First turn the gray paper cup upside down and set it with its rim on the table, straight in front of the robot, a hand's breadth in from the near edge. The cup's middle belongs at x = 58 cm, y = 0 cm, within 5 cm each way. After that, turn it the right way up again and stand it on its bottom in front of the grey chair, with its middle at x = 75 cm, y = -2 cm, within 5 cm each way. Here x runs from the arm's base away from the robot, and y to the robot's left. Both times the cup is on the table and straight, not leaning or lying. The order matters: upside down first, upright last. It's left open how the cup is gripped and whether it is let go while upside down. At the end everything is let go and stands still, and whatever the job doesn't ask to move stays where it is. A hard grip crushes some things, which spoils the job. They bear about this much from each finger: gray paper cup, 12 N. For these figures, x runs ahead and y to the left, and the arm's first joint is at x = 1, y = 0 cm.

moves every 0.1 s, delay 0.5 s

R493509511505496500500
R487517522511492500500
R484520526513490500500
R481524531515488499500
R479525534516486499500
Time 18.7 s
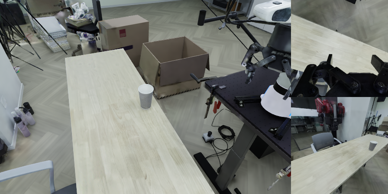C540 R578577343497600492566496425084e673493423

R481521532515487499500
R480521533516487499500
R479521535517487499500
R481518531515488499500
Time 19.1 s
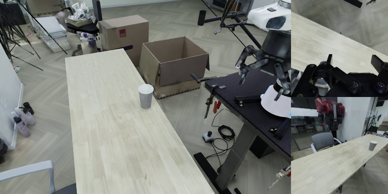C540 R576580347496600499569502428084e672493422

R480520532516487499500
R479521534517486499500
R481518531515487499500
R481520533516487498500
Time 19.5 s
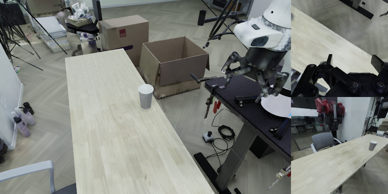C540 R570589356495599514578513439084e666493418

R479522534516487499500
R481519531515488499500
R480521532515487499500
R478523532516486499500
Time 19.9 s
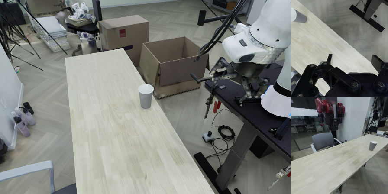C540 R564596365492596529584522451084e661493415

R480520529514487500500
R478523529514487500500
R477524530515486500500
R478521527513487500500
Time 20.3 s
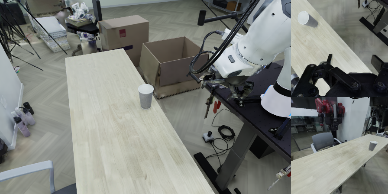C540 R560601374490591541589527463084e656493412

R477524529513486499500
R476525530514486499500
R478522528513487500500
R478524529513487500500
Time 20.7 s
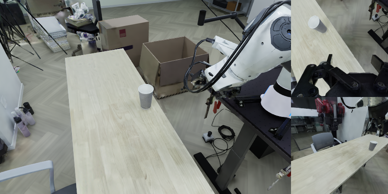C540 R554609384484582554593532480084e650494409

R477525529514487500500
R479522526512488501500
R478524527513488501500
R477526529513488501500
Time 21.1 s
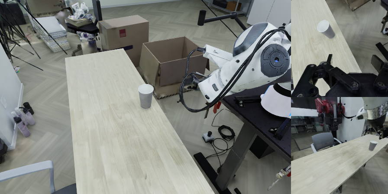C540 R548615393477573564594533497084e643496407

R479523526512489501500
R479525528512489501500
R477526529513488501500
R479523526512489501500
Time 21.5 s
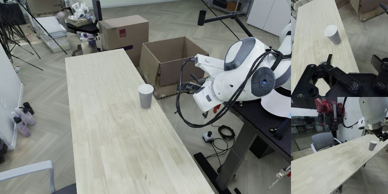C540 R543622402469563571594531514084e636499404

R479524528513489501500
R478525530515488501500
R479520526513489502500
R478521529515489502500
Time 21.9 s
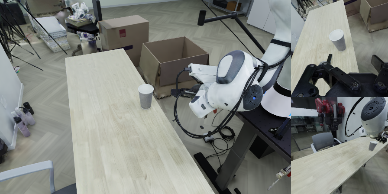C540 R537629410460553575592528529084e629502402

R475521530516488502500
R476518526514490503500
R474521528515489503500
R474520526515489503500
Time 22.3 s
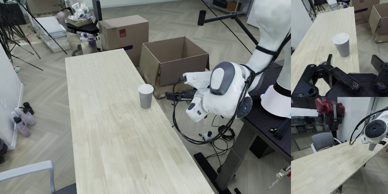C540 R532636419451543576587522544084e621507400

R474519525514489503500
R480514517510493503500
R482511514508494503500
R483508511508494503500
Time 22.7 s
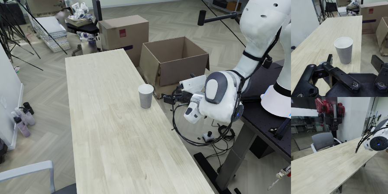C540 R528642426443534575582515555084e614512398

R483506511507494503500
R485505511507494503500
R487504509505495503500
R488503508505496503500
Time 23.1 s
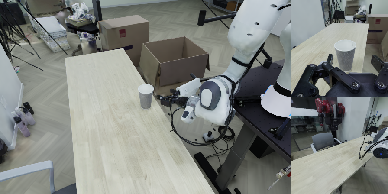C540 R523649435435523573576507565084e606521396

R488503507504496503500
R488502507504496503500
R489502507504496503500
R491500505503497503500
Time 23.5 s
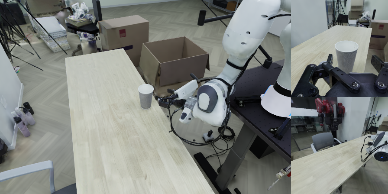C540 R520652438432519571572503569084e602525395

R492499503502498503500
R493498501501498503500
R493496500501498503500
R494496500501498503500
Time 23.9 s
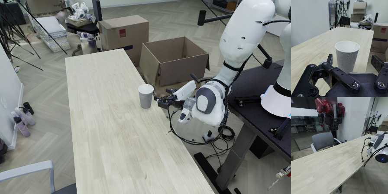C540 R518654440429516569570500571084e600528394

R494495500501499503500
R495497501
R497498500
hold
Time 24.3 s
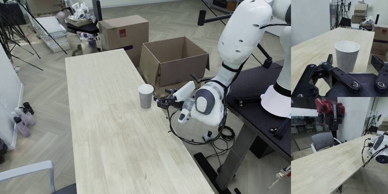C540 R518655441429515568569499572084e599530394

hold
hold
hold
hold
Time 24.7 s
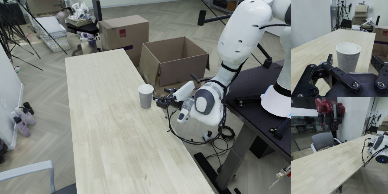C540 R516654441428513568569500573084e599530394

R495512505
R490525512
R488530514
R485539519
R482544521
R483540519
R480540522
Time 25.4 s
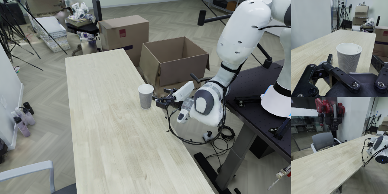C540 R516654441427512568568500573084e598532394

R479537522
R478535522
R484527517497501498500
R484521516497501498500
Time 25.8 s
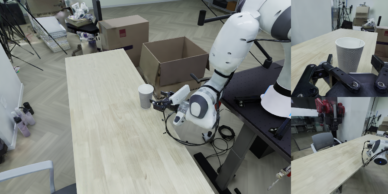C540 R512663446427511567568499574084e594540393

R485515514497501498500
R485512514497501498500
R487511513497501498500
R489510512497501497500
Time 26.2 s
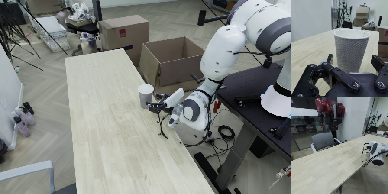C540 R507671451427509567568499574084e589550395

R491510511497501497500
R492510510497501497500
R493510510497501497500
R493510510497501497500
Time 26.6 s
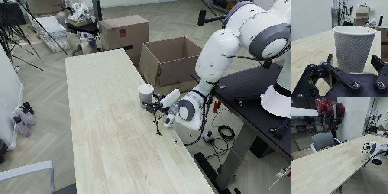C540 R503674455426509567567500574084e587554397

R495510509497502497500
R497509507497502497500
R499508505498502497500
R500508504498501497500
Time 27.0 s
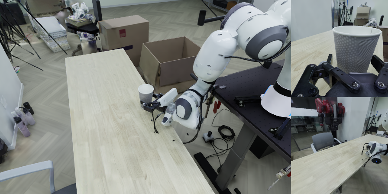C540 R500674457426509567567500574084e586556398

R500507503498501496500
R500507503498501496500
R500505503498501497500
R500503503
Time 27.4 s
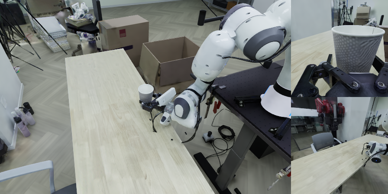C540 R498675459426509567567501574084e586557399

hold
hold
hold
R500499498
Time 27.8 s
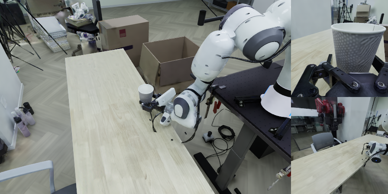C540 R498676459427511567568501574084e586557400

R500499498
R500499498
R501499498
R501498499
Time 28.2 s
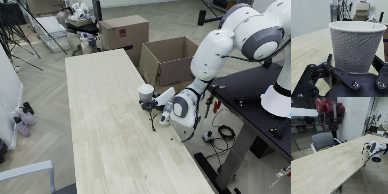C540 R498677460427512567568500573084e586557401

R501498500
R501498500
R501498500
R501498500
hold
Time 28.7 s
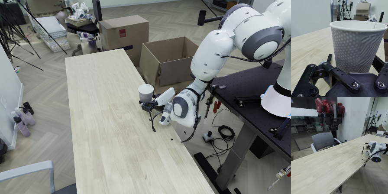C540 R498677459427513567568500573084e586557401

R502499501
R502500501
R502500501
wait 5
R500499500500500500490
R500499500500500500490
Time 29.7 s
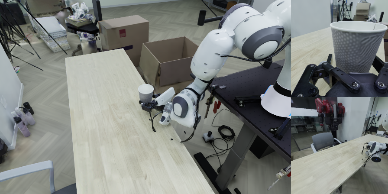C540 R498677459427513567568500573084e586557401

R500500500500500500492
hold
hold
hold
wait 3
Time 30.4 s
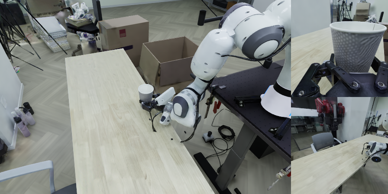C540 R498677459427513567568500573075e586556401

hold
R500489500
R500478500
R500462500
R500449500
R501458500
R503472500
R504487499
R504497499
R502500498
hold
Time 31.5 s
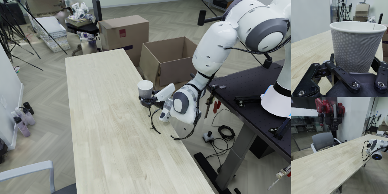C540 R497668460428512568568500573075e587550401

R498500499
R497500500
R498501501
R498501501
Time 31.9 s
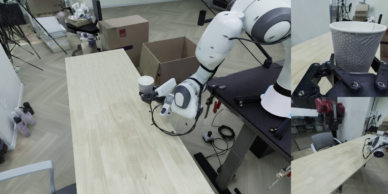C540 R499663460428513568568500573075e589544402

R498501501
R498501501
R498501500
R498502500
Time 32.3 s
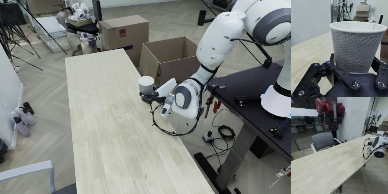C540 R499663459427513567568499574075e590544400

R498502500
R498502500
R499502500
R499502501
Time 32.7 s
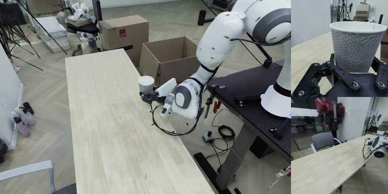C540 R499663459427513567568500573075e590544400

R500502501
R500502501
hold
hold
hold
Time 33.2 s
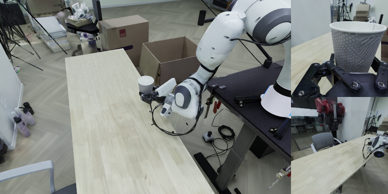C540 R498663459427513567568500573075e590544400

hold
hold
R500510501
R500519501
R500525500
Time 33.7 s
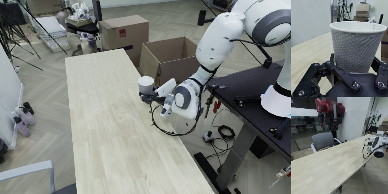C540 R498663459427513567568500573075e590544400

R500527500
R500524499
R500519499
R499513498
R499510499
R500509499
R501509499
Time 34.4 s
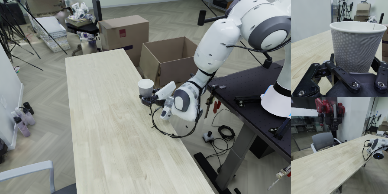C540 R499669460427513567567499574075e588549400

R502510499
R502508499
R502505499
R501501499
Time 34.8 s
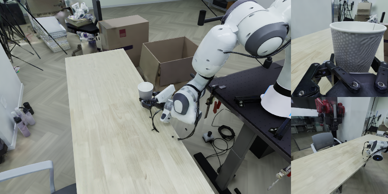C540 R498674460426514566567499574075e587553400

R502499500501502502500
R502498500501502502500
R502498500
R502499500
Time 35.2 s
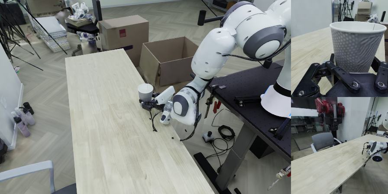C540 R498676460426514566567499574075e586555400

hold
hold
hold
R500500500500500499510
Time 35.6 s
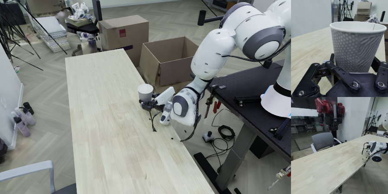C540 R498677459427513567567500574075e586556400

R500500500500500499510
R500500500500500499508
hold
hold
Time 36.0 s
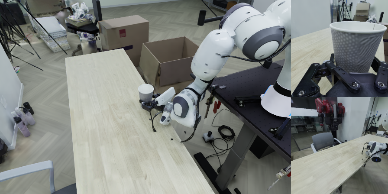C540 R498677459427512567568501573075e586557400

hold
hold
hold
hold
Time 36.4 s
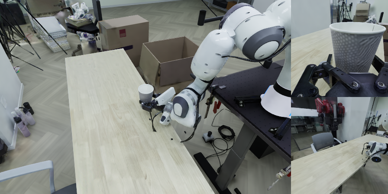C540 R498676460427512567568500573085e586557400

hold
R499503499499500499500
R499506499498500498500
R499506499498500498500
R499505500498500498500
R499504500
R499503500
R500503499
R500503499
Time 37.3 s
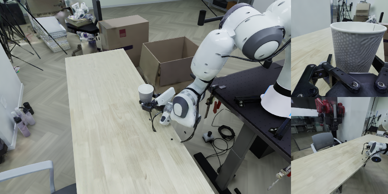C540 R498677459427513567568500573085e586557400

R500502499
hold
hold
hold
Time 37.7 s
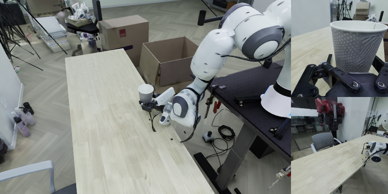C540 R498677459428514568568500573085e586557401

hold
hold
R499498500
hold
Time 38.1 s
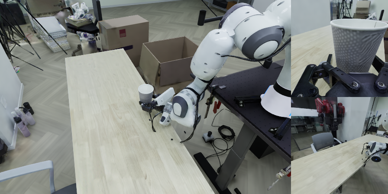C540 R498678459428515567568500573085e586557401

hold
hold
hold
R500499500500500500490
R500499500500500500490
R500499500500500500492
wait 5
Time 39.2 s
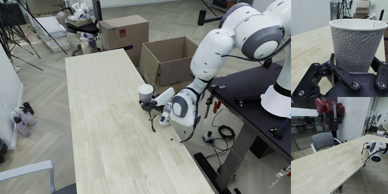C540 R498678459428515567568500573075e586556401

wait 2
R501488501
R501476501
R501459500
R503447499
R504456497
R506470496
R508486495
R507496495
R506500496
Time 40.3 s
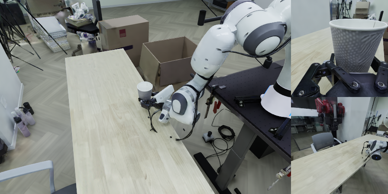C540 R497672460428514568569500573075e587552401

R503500496
R500498498
R498497500
R498497501
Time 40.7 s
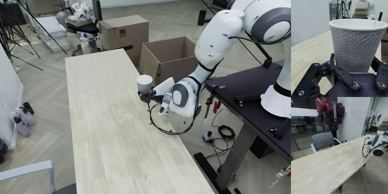C540 R497663460428515568569500572075e590544402

R499498502
hold
hold
hold
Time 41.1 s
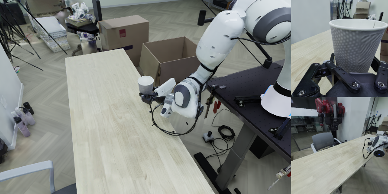C540 R499664459428516567568499573075e590543401

hold
hold
hold
hold
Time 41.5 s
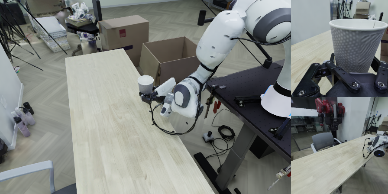C540 R498663459428515567568499573075e590543400

hold
hold
R504501485501495501500
R509501470503490502500
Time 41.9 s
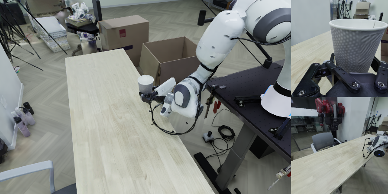C540 R498663459428515567568500573075e590543400

R514501457505485503500
R514501465504489502500
R516501463504488502500
R515500463504487503500
R516500459505485503500
R514501470504489502500
R515502468505488502500
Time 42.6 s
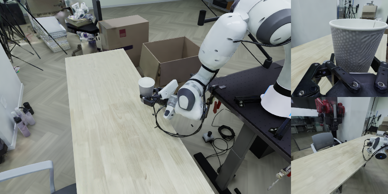C540 R499662452421511561561499579075e591543397

R515502465505487503500
R516502459506485504500
R513504470504489503500
R514504468505488502500
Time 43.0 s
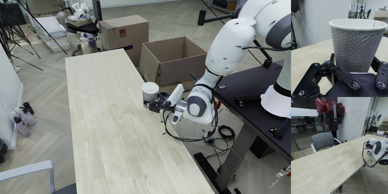C540 R503662440413507550550497587075e593543391

R514503465505487503500
R516502460506485503500
R513503471505489502500
R514504469505488502500
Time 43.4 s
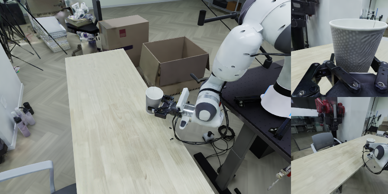C540 R507661429407502538538495593075e595544386

R514504466505487503500
R516503461506485504500
R513504472505488503500
R514505470505488502500
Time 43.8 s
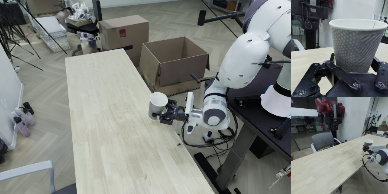C540 R510661418403498525525491596075e597546380

R514504467506487503500
R515503461506485503500
R512503472505489503500e514516476
R512503471506488503500e517517473
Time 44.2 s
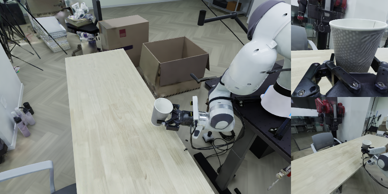C540 R514661407401494511512488599075e599548375

R512502468507487504500
R514502462507484504500
R511503473506488503500
R511503473506488503500e521519474
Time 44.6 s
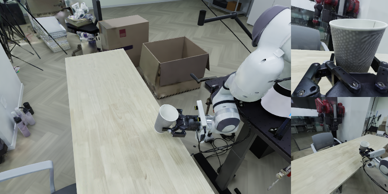C540 R518661397400491499500485599075e601551371

R511502470507487504500e524520472
R512502465507485504500
R511502471506487503500
R509503476505489503500
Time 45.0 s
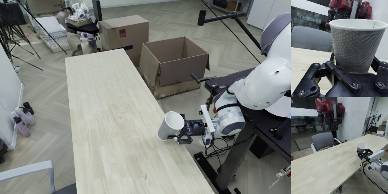C540 R522661385402489485488480597075e606554364

R507502482505491503500e522519479
R505502485505492503500e523520480
R505502486505492503500
R504503488504494503500
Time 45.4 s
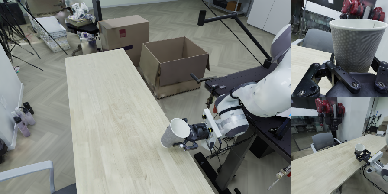C540 R526661373405487470474475593075e612557357

R502502492503496503500
R500502495503497503500e518517487
R499501496502497502500e519517486
R498501496502497503500
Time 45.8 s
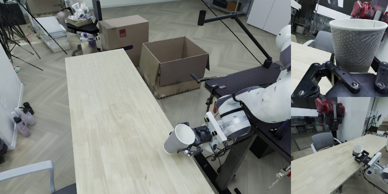C540 R529661366409486461466471589075e617560352

R499502495502498502500
R497503499502499502500
R495502502e510513493
R493502505502502502500e508512495
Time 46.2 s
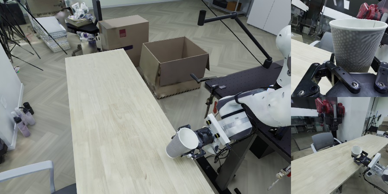C540 R531661361412486455461469587075e621562349

R493502506501502502500
R493503506501502502500
R493503506501502501500
R494503504
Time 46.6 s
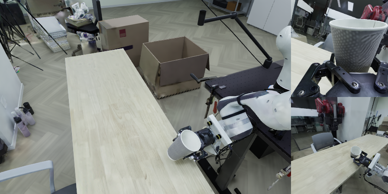C540 R533661359414486451457468585075e625564347

R496504503
R497503501
hold
hold
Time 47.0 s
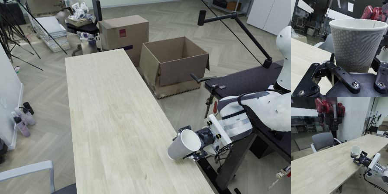C540 R532661359414485451458467584075e626565346

hold
hold
hold
hold
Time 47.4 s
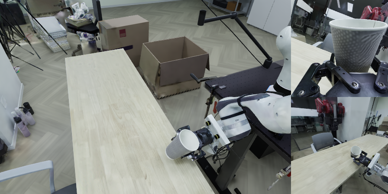C540 R531662360414485452458466585075e627567346

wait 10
R501499500500501500500e499498501
R501499500502501501500e499498501
R501499500504501502500e499498501
R501499500507502504500e499498501
R501499500510502506500e499498501
R500499499513502507500e499499501
R500499499515503509500e499499501
R500499499518503510500e499499501
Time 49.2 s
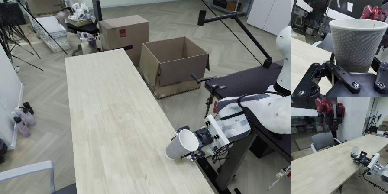C540 R531662360413486452459466585075e627568346

R500499499520504511500e498499501
R500499499522504513500e498499501
R500499499524504514500e498499501
R500500499525504514500e498499501
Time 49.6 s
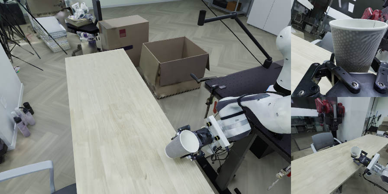C540 R531662360413486452462458582075e627567346

R501500499527505515500e498499501
R501500499528505516500e497499501
R501500499530505517500e497499502
R501500499531505518500e497499502
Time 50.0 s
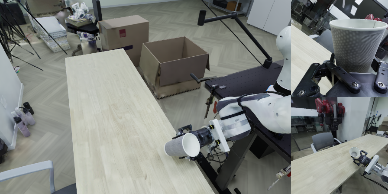C540 R531662360413486452469440573075e627567346

R501500499532505518500e497498502
R501499499532505519500e496498502
R501499499533506519500e496498502
R501499499533506519500e496498502
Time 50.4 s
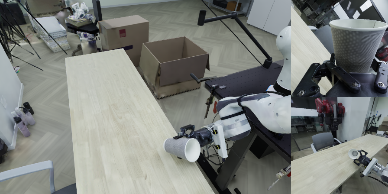C540 R531662360413486452482419556075e627567346

R501499499534506520500e495498503
R501500499534506520500e495498503
R501500499535506520500e495498503
R501500499535506520500e495498503
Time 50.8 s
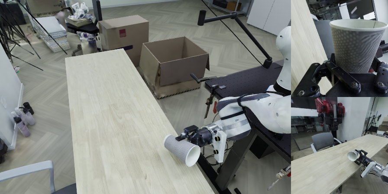C540 R531662360413486452499404529075e627567346

R501500499534506520500e495498503
R501500499534506520500e494498503
R501500499534505520500e494498503
R501499499533505519500e494498503
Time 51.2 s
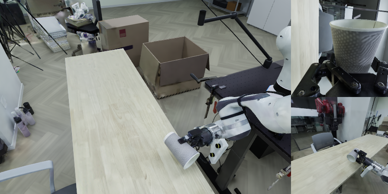C540 R531662360413486452517402497075e627567346

R501499498532505519500e494498503
R502499498532505519500e494498503
R502499498531505518500e494498503
R502499498530504518500e494498503
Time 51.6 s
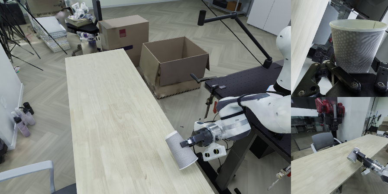C540 R531662360413487452533413464075e627567346

R502499498528504517500e494499503
R502500498527504516500e494499503
R502499497525503515500e494499503
R502499497524503514500e494499503
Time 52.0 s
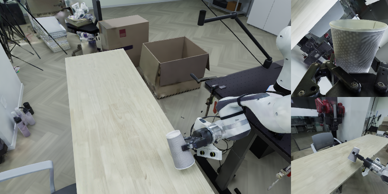C540 R531662361413487452544435438075e627567346

R502499497522503514500e494499504
R502499497520503513500e493499504
R502500498518502511500e493499504
R502499497516502510500e493499504
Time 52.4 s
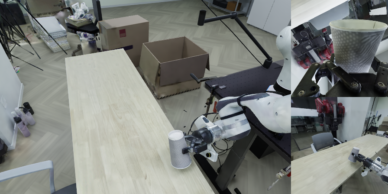C540 R530662361413487453548461422075e626567346

R502499497513501509500e494499503
R502499497511500507500e494499503
R503499497508500506500e494499503
R503499497506500505500e494500503
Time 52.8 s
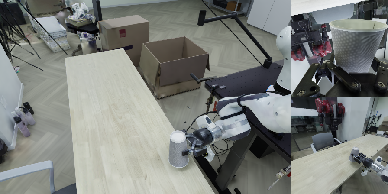C540 R530662361413487453549482414075e626567346

R503499497504499504500
R503499497503499503500
R503499497503499503500
R502499497502499503500
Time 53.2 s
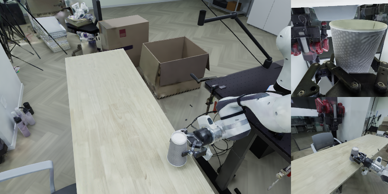C540 R530662361413487453548494412075e626567346

R501499498
hold
hold
hold
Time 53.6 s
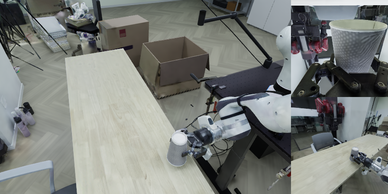C540 R531662361413486453548498412075e626567346

hold
hold
R500511499
R500519499
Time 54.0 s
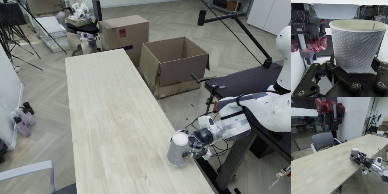C540 R531661360413485452548500412075e625567347

R500525500
R498527502e506532495
R498525503e509534494
R498523503
R499521502
R499519501
R499517502
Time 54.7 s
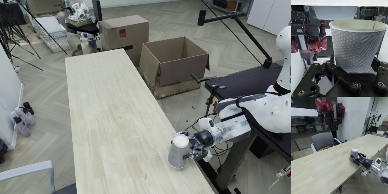C540 R532663359413486453548499412075e624567347

R499516502
R499514503
R499512504
R498509504
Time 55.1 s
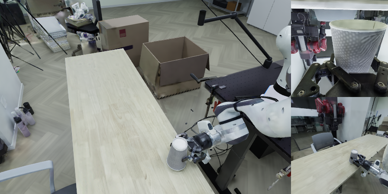C540 R531669360413486452548501412075e623573347

R498507505
R498506505
R499506505
R499506504
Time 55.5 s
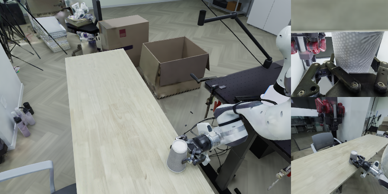C540 R531672359414486452549501413075e624576347

R500505502
R500503499
R501502498
R501502498
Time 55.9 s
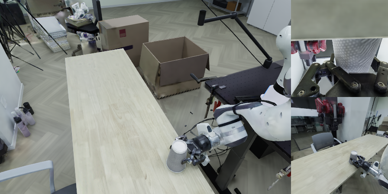C540 R531672359413485452548501412075e624577347

R500502499
R500504499
R500505500
R500505500
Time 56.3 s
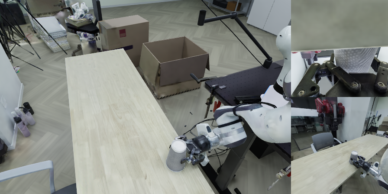C540 R531673360413484453548500412075e624579347

R500505500
R500505500
R500505500
R500505500
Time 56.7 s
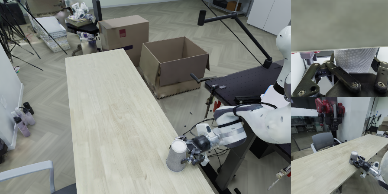C540 R531673360414484452548500412075e625580346

R500505500
R500505500
R500505500
R500491500
R500478500
R500465500
R501453500
R501457501
R502467502e507465497
R503478503e504474499
R503485504
R502488504
R501488504
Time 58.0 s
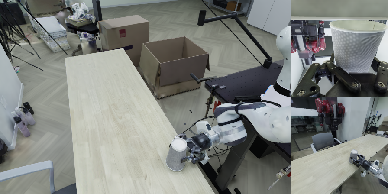C540 R530668359414484451550501413075e628577345

R500488503
R500491501
R500494500
R500498500
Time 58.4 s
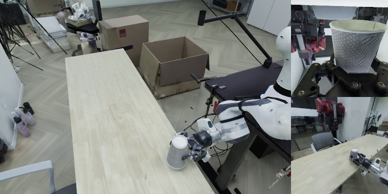C540 R531664359414485451549501413075e630573344

hold
R499502501
R499503501
R499503501
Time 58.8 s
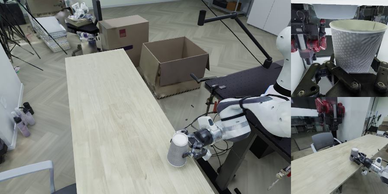C540 R531662360413485452548500413075e630570344

R499502500
R500502499
R500502498
R500502498
R500502498
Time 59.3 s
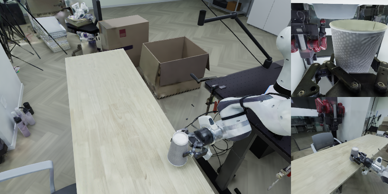C540 R531661360413485452548500412075e630569344

R500502498
R500502499
hold
hold
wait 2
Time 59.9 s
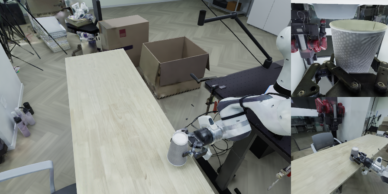C540 R531661360413485452548499412075e629569344

R500500500480496489500
R500499500460493478500
R500498501444491469500
R499494502435491465500e472479518
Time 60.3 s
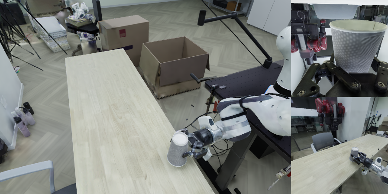C540 R531662360413485452548500412075e629569344

R498490502432491463500e474477518
R499489500430490462500
R501490498429489462500
R502490500429489462500e480478518
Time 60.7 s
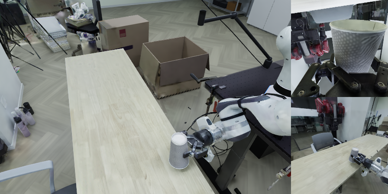C540 R531663359414486451550485415075e628569345

R501489502429490461500e482479518
R502490501429489461500
R504491499429488461500
R505491501429488461500e482479521
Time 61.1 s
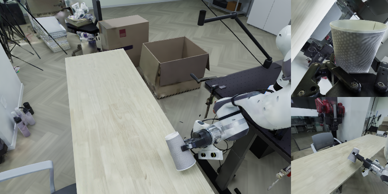C540 R531664360414486452540423450075e619566350

R504490504429489460500e484480520
R504490503429489460500
R492491495446495468500
R478492490464502476500e507475501
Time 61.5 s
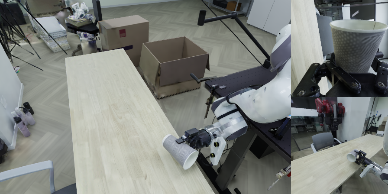C540 R530664360414485452508402517075e613563355

R465493486478507481500e513472496
R457494482484509483500
R455494480486510484500
R455495482488511484500e516479493
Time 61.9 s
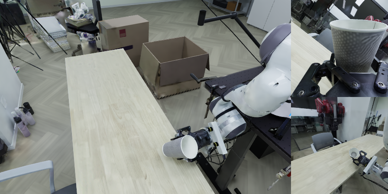C540 R529664360413485452467445577075e607559362

R454498485488512484500e515484492
R455499485489512484500
R457501483489511485500
R457505484489511485500
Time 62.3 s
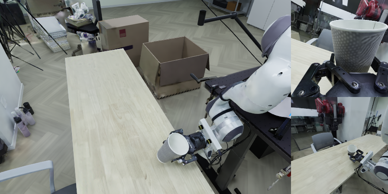C540 R520663356409490460464470588075e607554363

R456509486488512485500e498504500
R457511488488512485500e496509501
R469510491490509489500
R481520492492506492500
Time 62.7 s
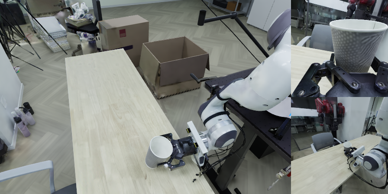C540 R505662351405499470471482594075e608550363

R490530496494505494500
R495536498495504494500
R497535497495503495500
R497530496495503495500e501526490
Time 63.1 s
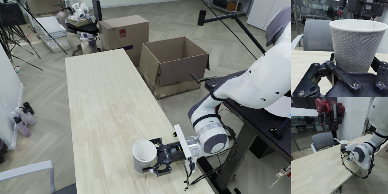C540 R492663347402509480479492597075e607549364

R497524496494503496500e503522491
R497520496495502496500
R499515495495501497500
R500514496496501497500
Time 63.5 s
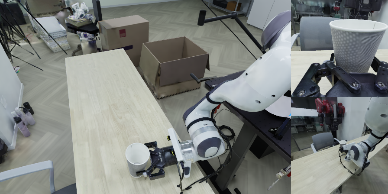C540 R488666346402511483482494598075e606553364

R501514497496502497500
R502514497496502497500
R502512497496501497500e508511489
R502510497496501497500e509509489
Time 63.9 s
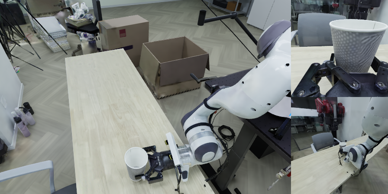C540 R487673346402513484484496599075e605559363

R502507497496501497500
R503505496496501497500
R504504495496501497500
R504504496496501497500
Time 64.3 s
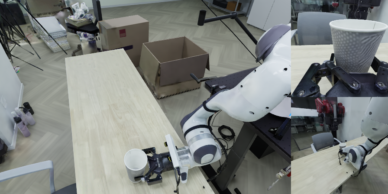C540 R487675345402513484484496599075e605561363

R503503496497501498500
R502502497
R501502499
hold
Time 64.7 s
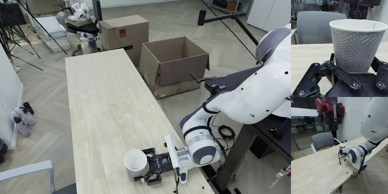C540 R486677346402513485484497599075e605563362

R499501503
R499500503
hold
hold
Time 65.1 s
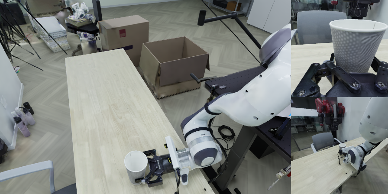C540 R487677344402515485485500599075e607564360

hold
hold
R500500500500500500510
R500500500500500500510
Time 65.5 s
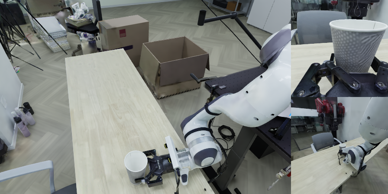C540 R487678344402515485485500599075e607564360

R500500500500500500508
hold
hold
hold
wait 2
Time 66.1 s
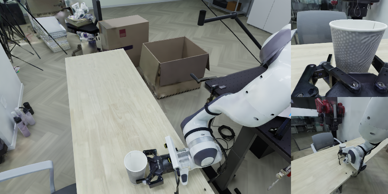C540 R487678345402515485485500599085e607564360

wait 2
R515497502
R529495504
R536493506
R543475506
R546458507
R543440508
R540429510
R529440511
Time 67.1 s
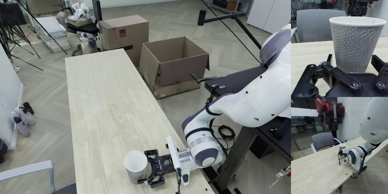C540 R490679345402516485485500599085e608563360

R521457511
R515475511
R511487509
R508491507
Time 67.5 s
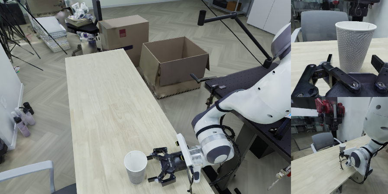C540 R498675345403516484484499599085e611557358

R507491505
R505491503
R504492501
R502494500
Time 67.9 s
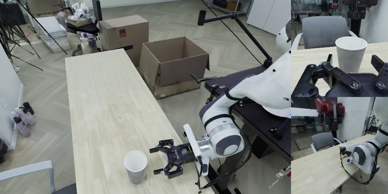C540 R504662346402516485485501599085e616543359

R500497500
hold
hold
R499501501
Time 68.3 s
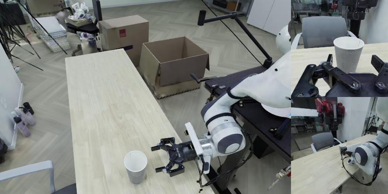C540 R505662347402516485485499599085e617543359

R499502500
R499502500
R499502500
R499502500
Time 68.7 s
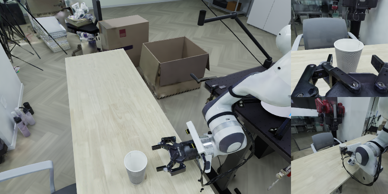C540 R506660347402515485485500599085e618541359

R499502500
R499502500
R499502500
R499502500
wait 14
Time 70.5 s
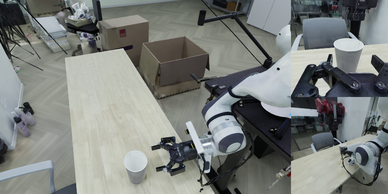C540 R506660347402515485485500599085e618542359

done
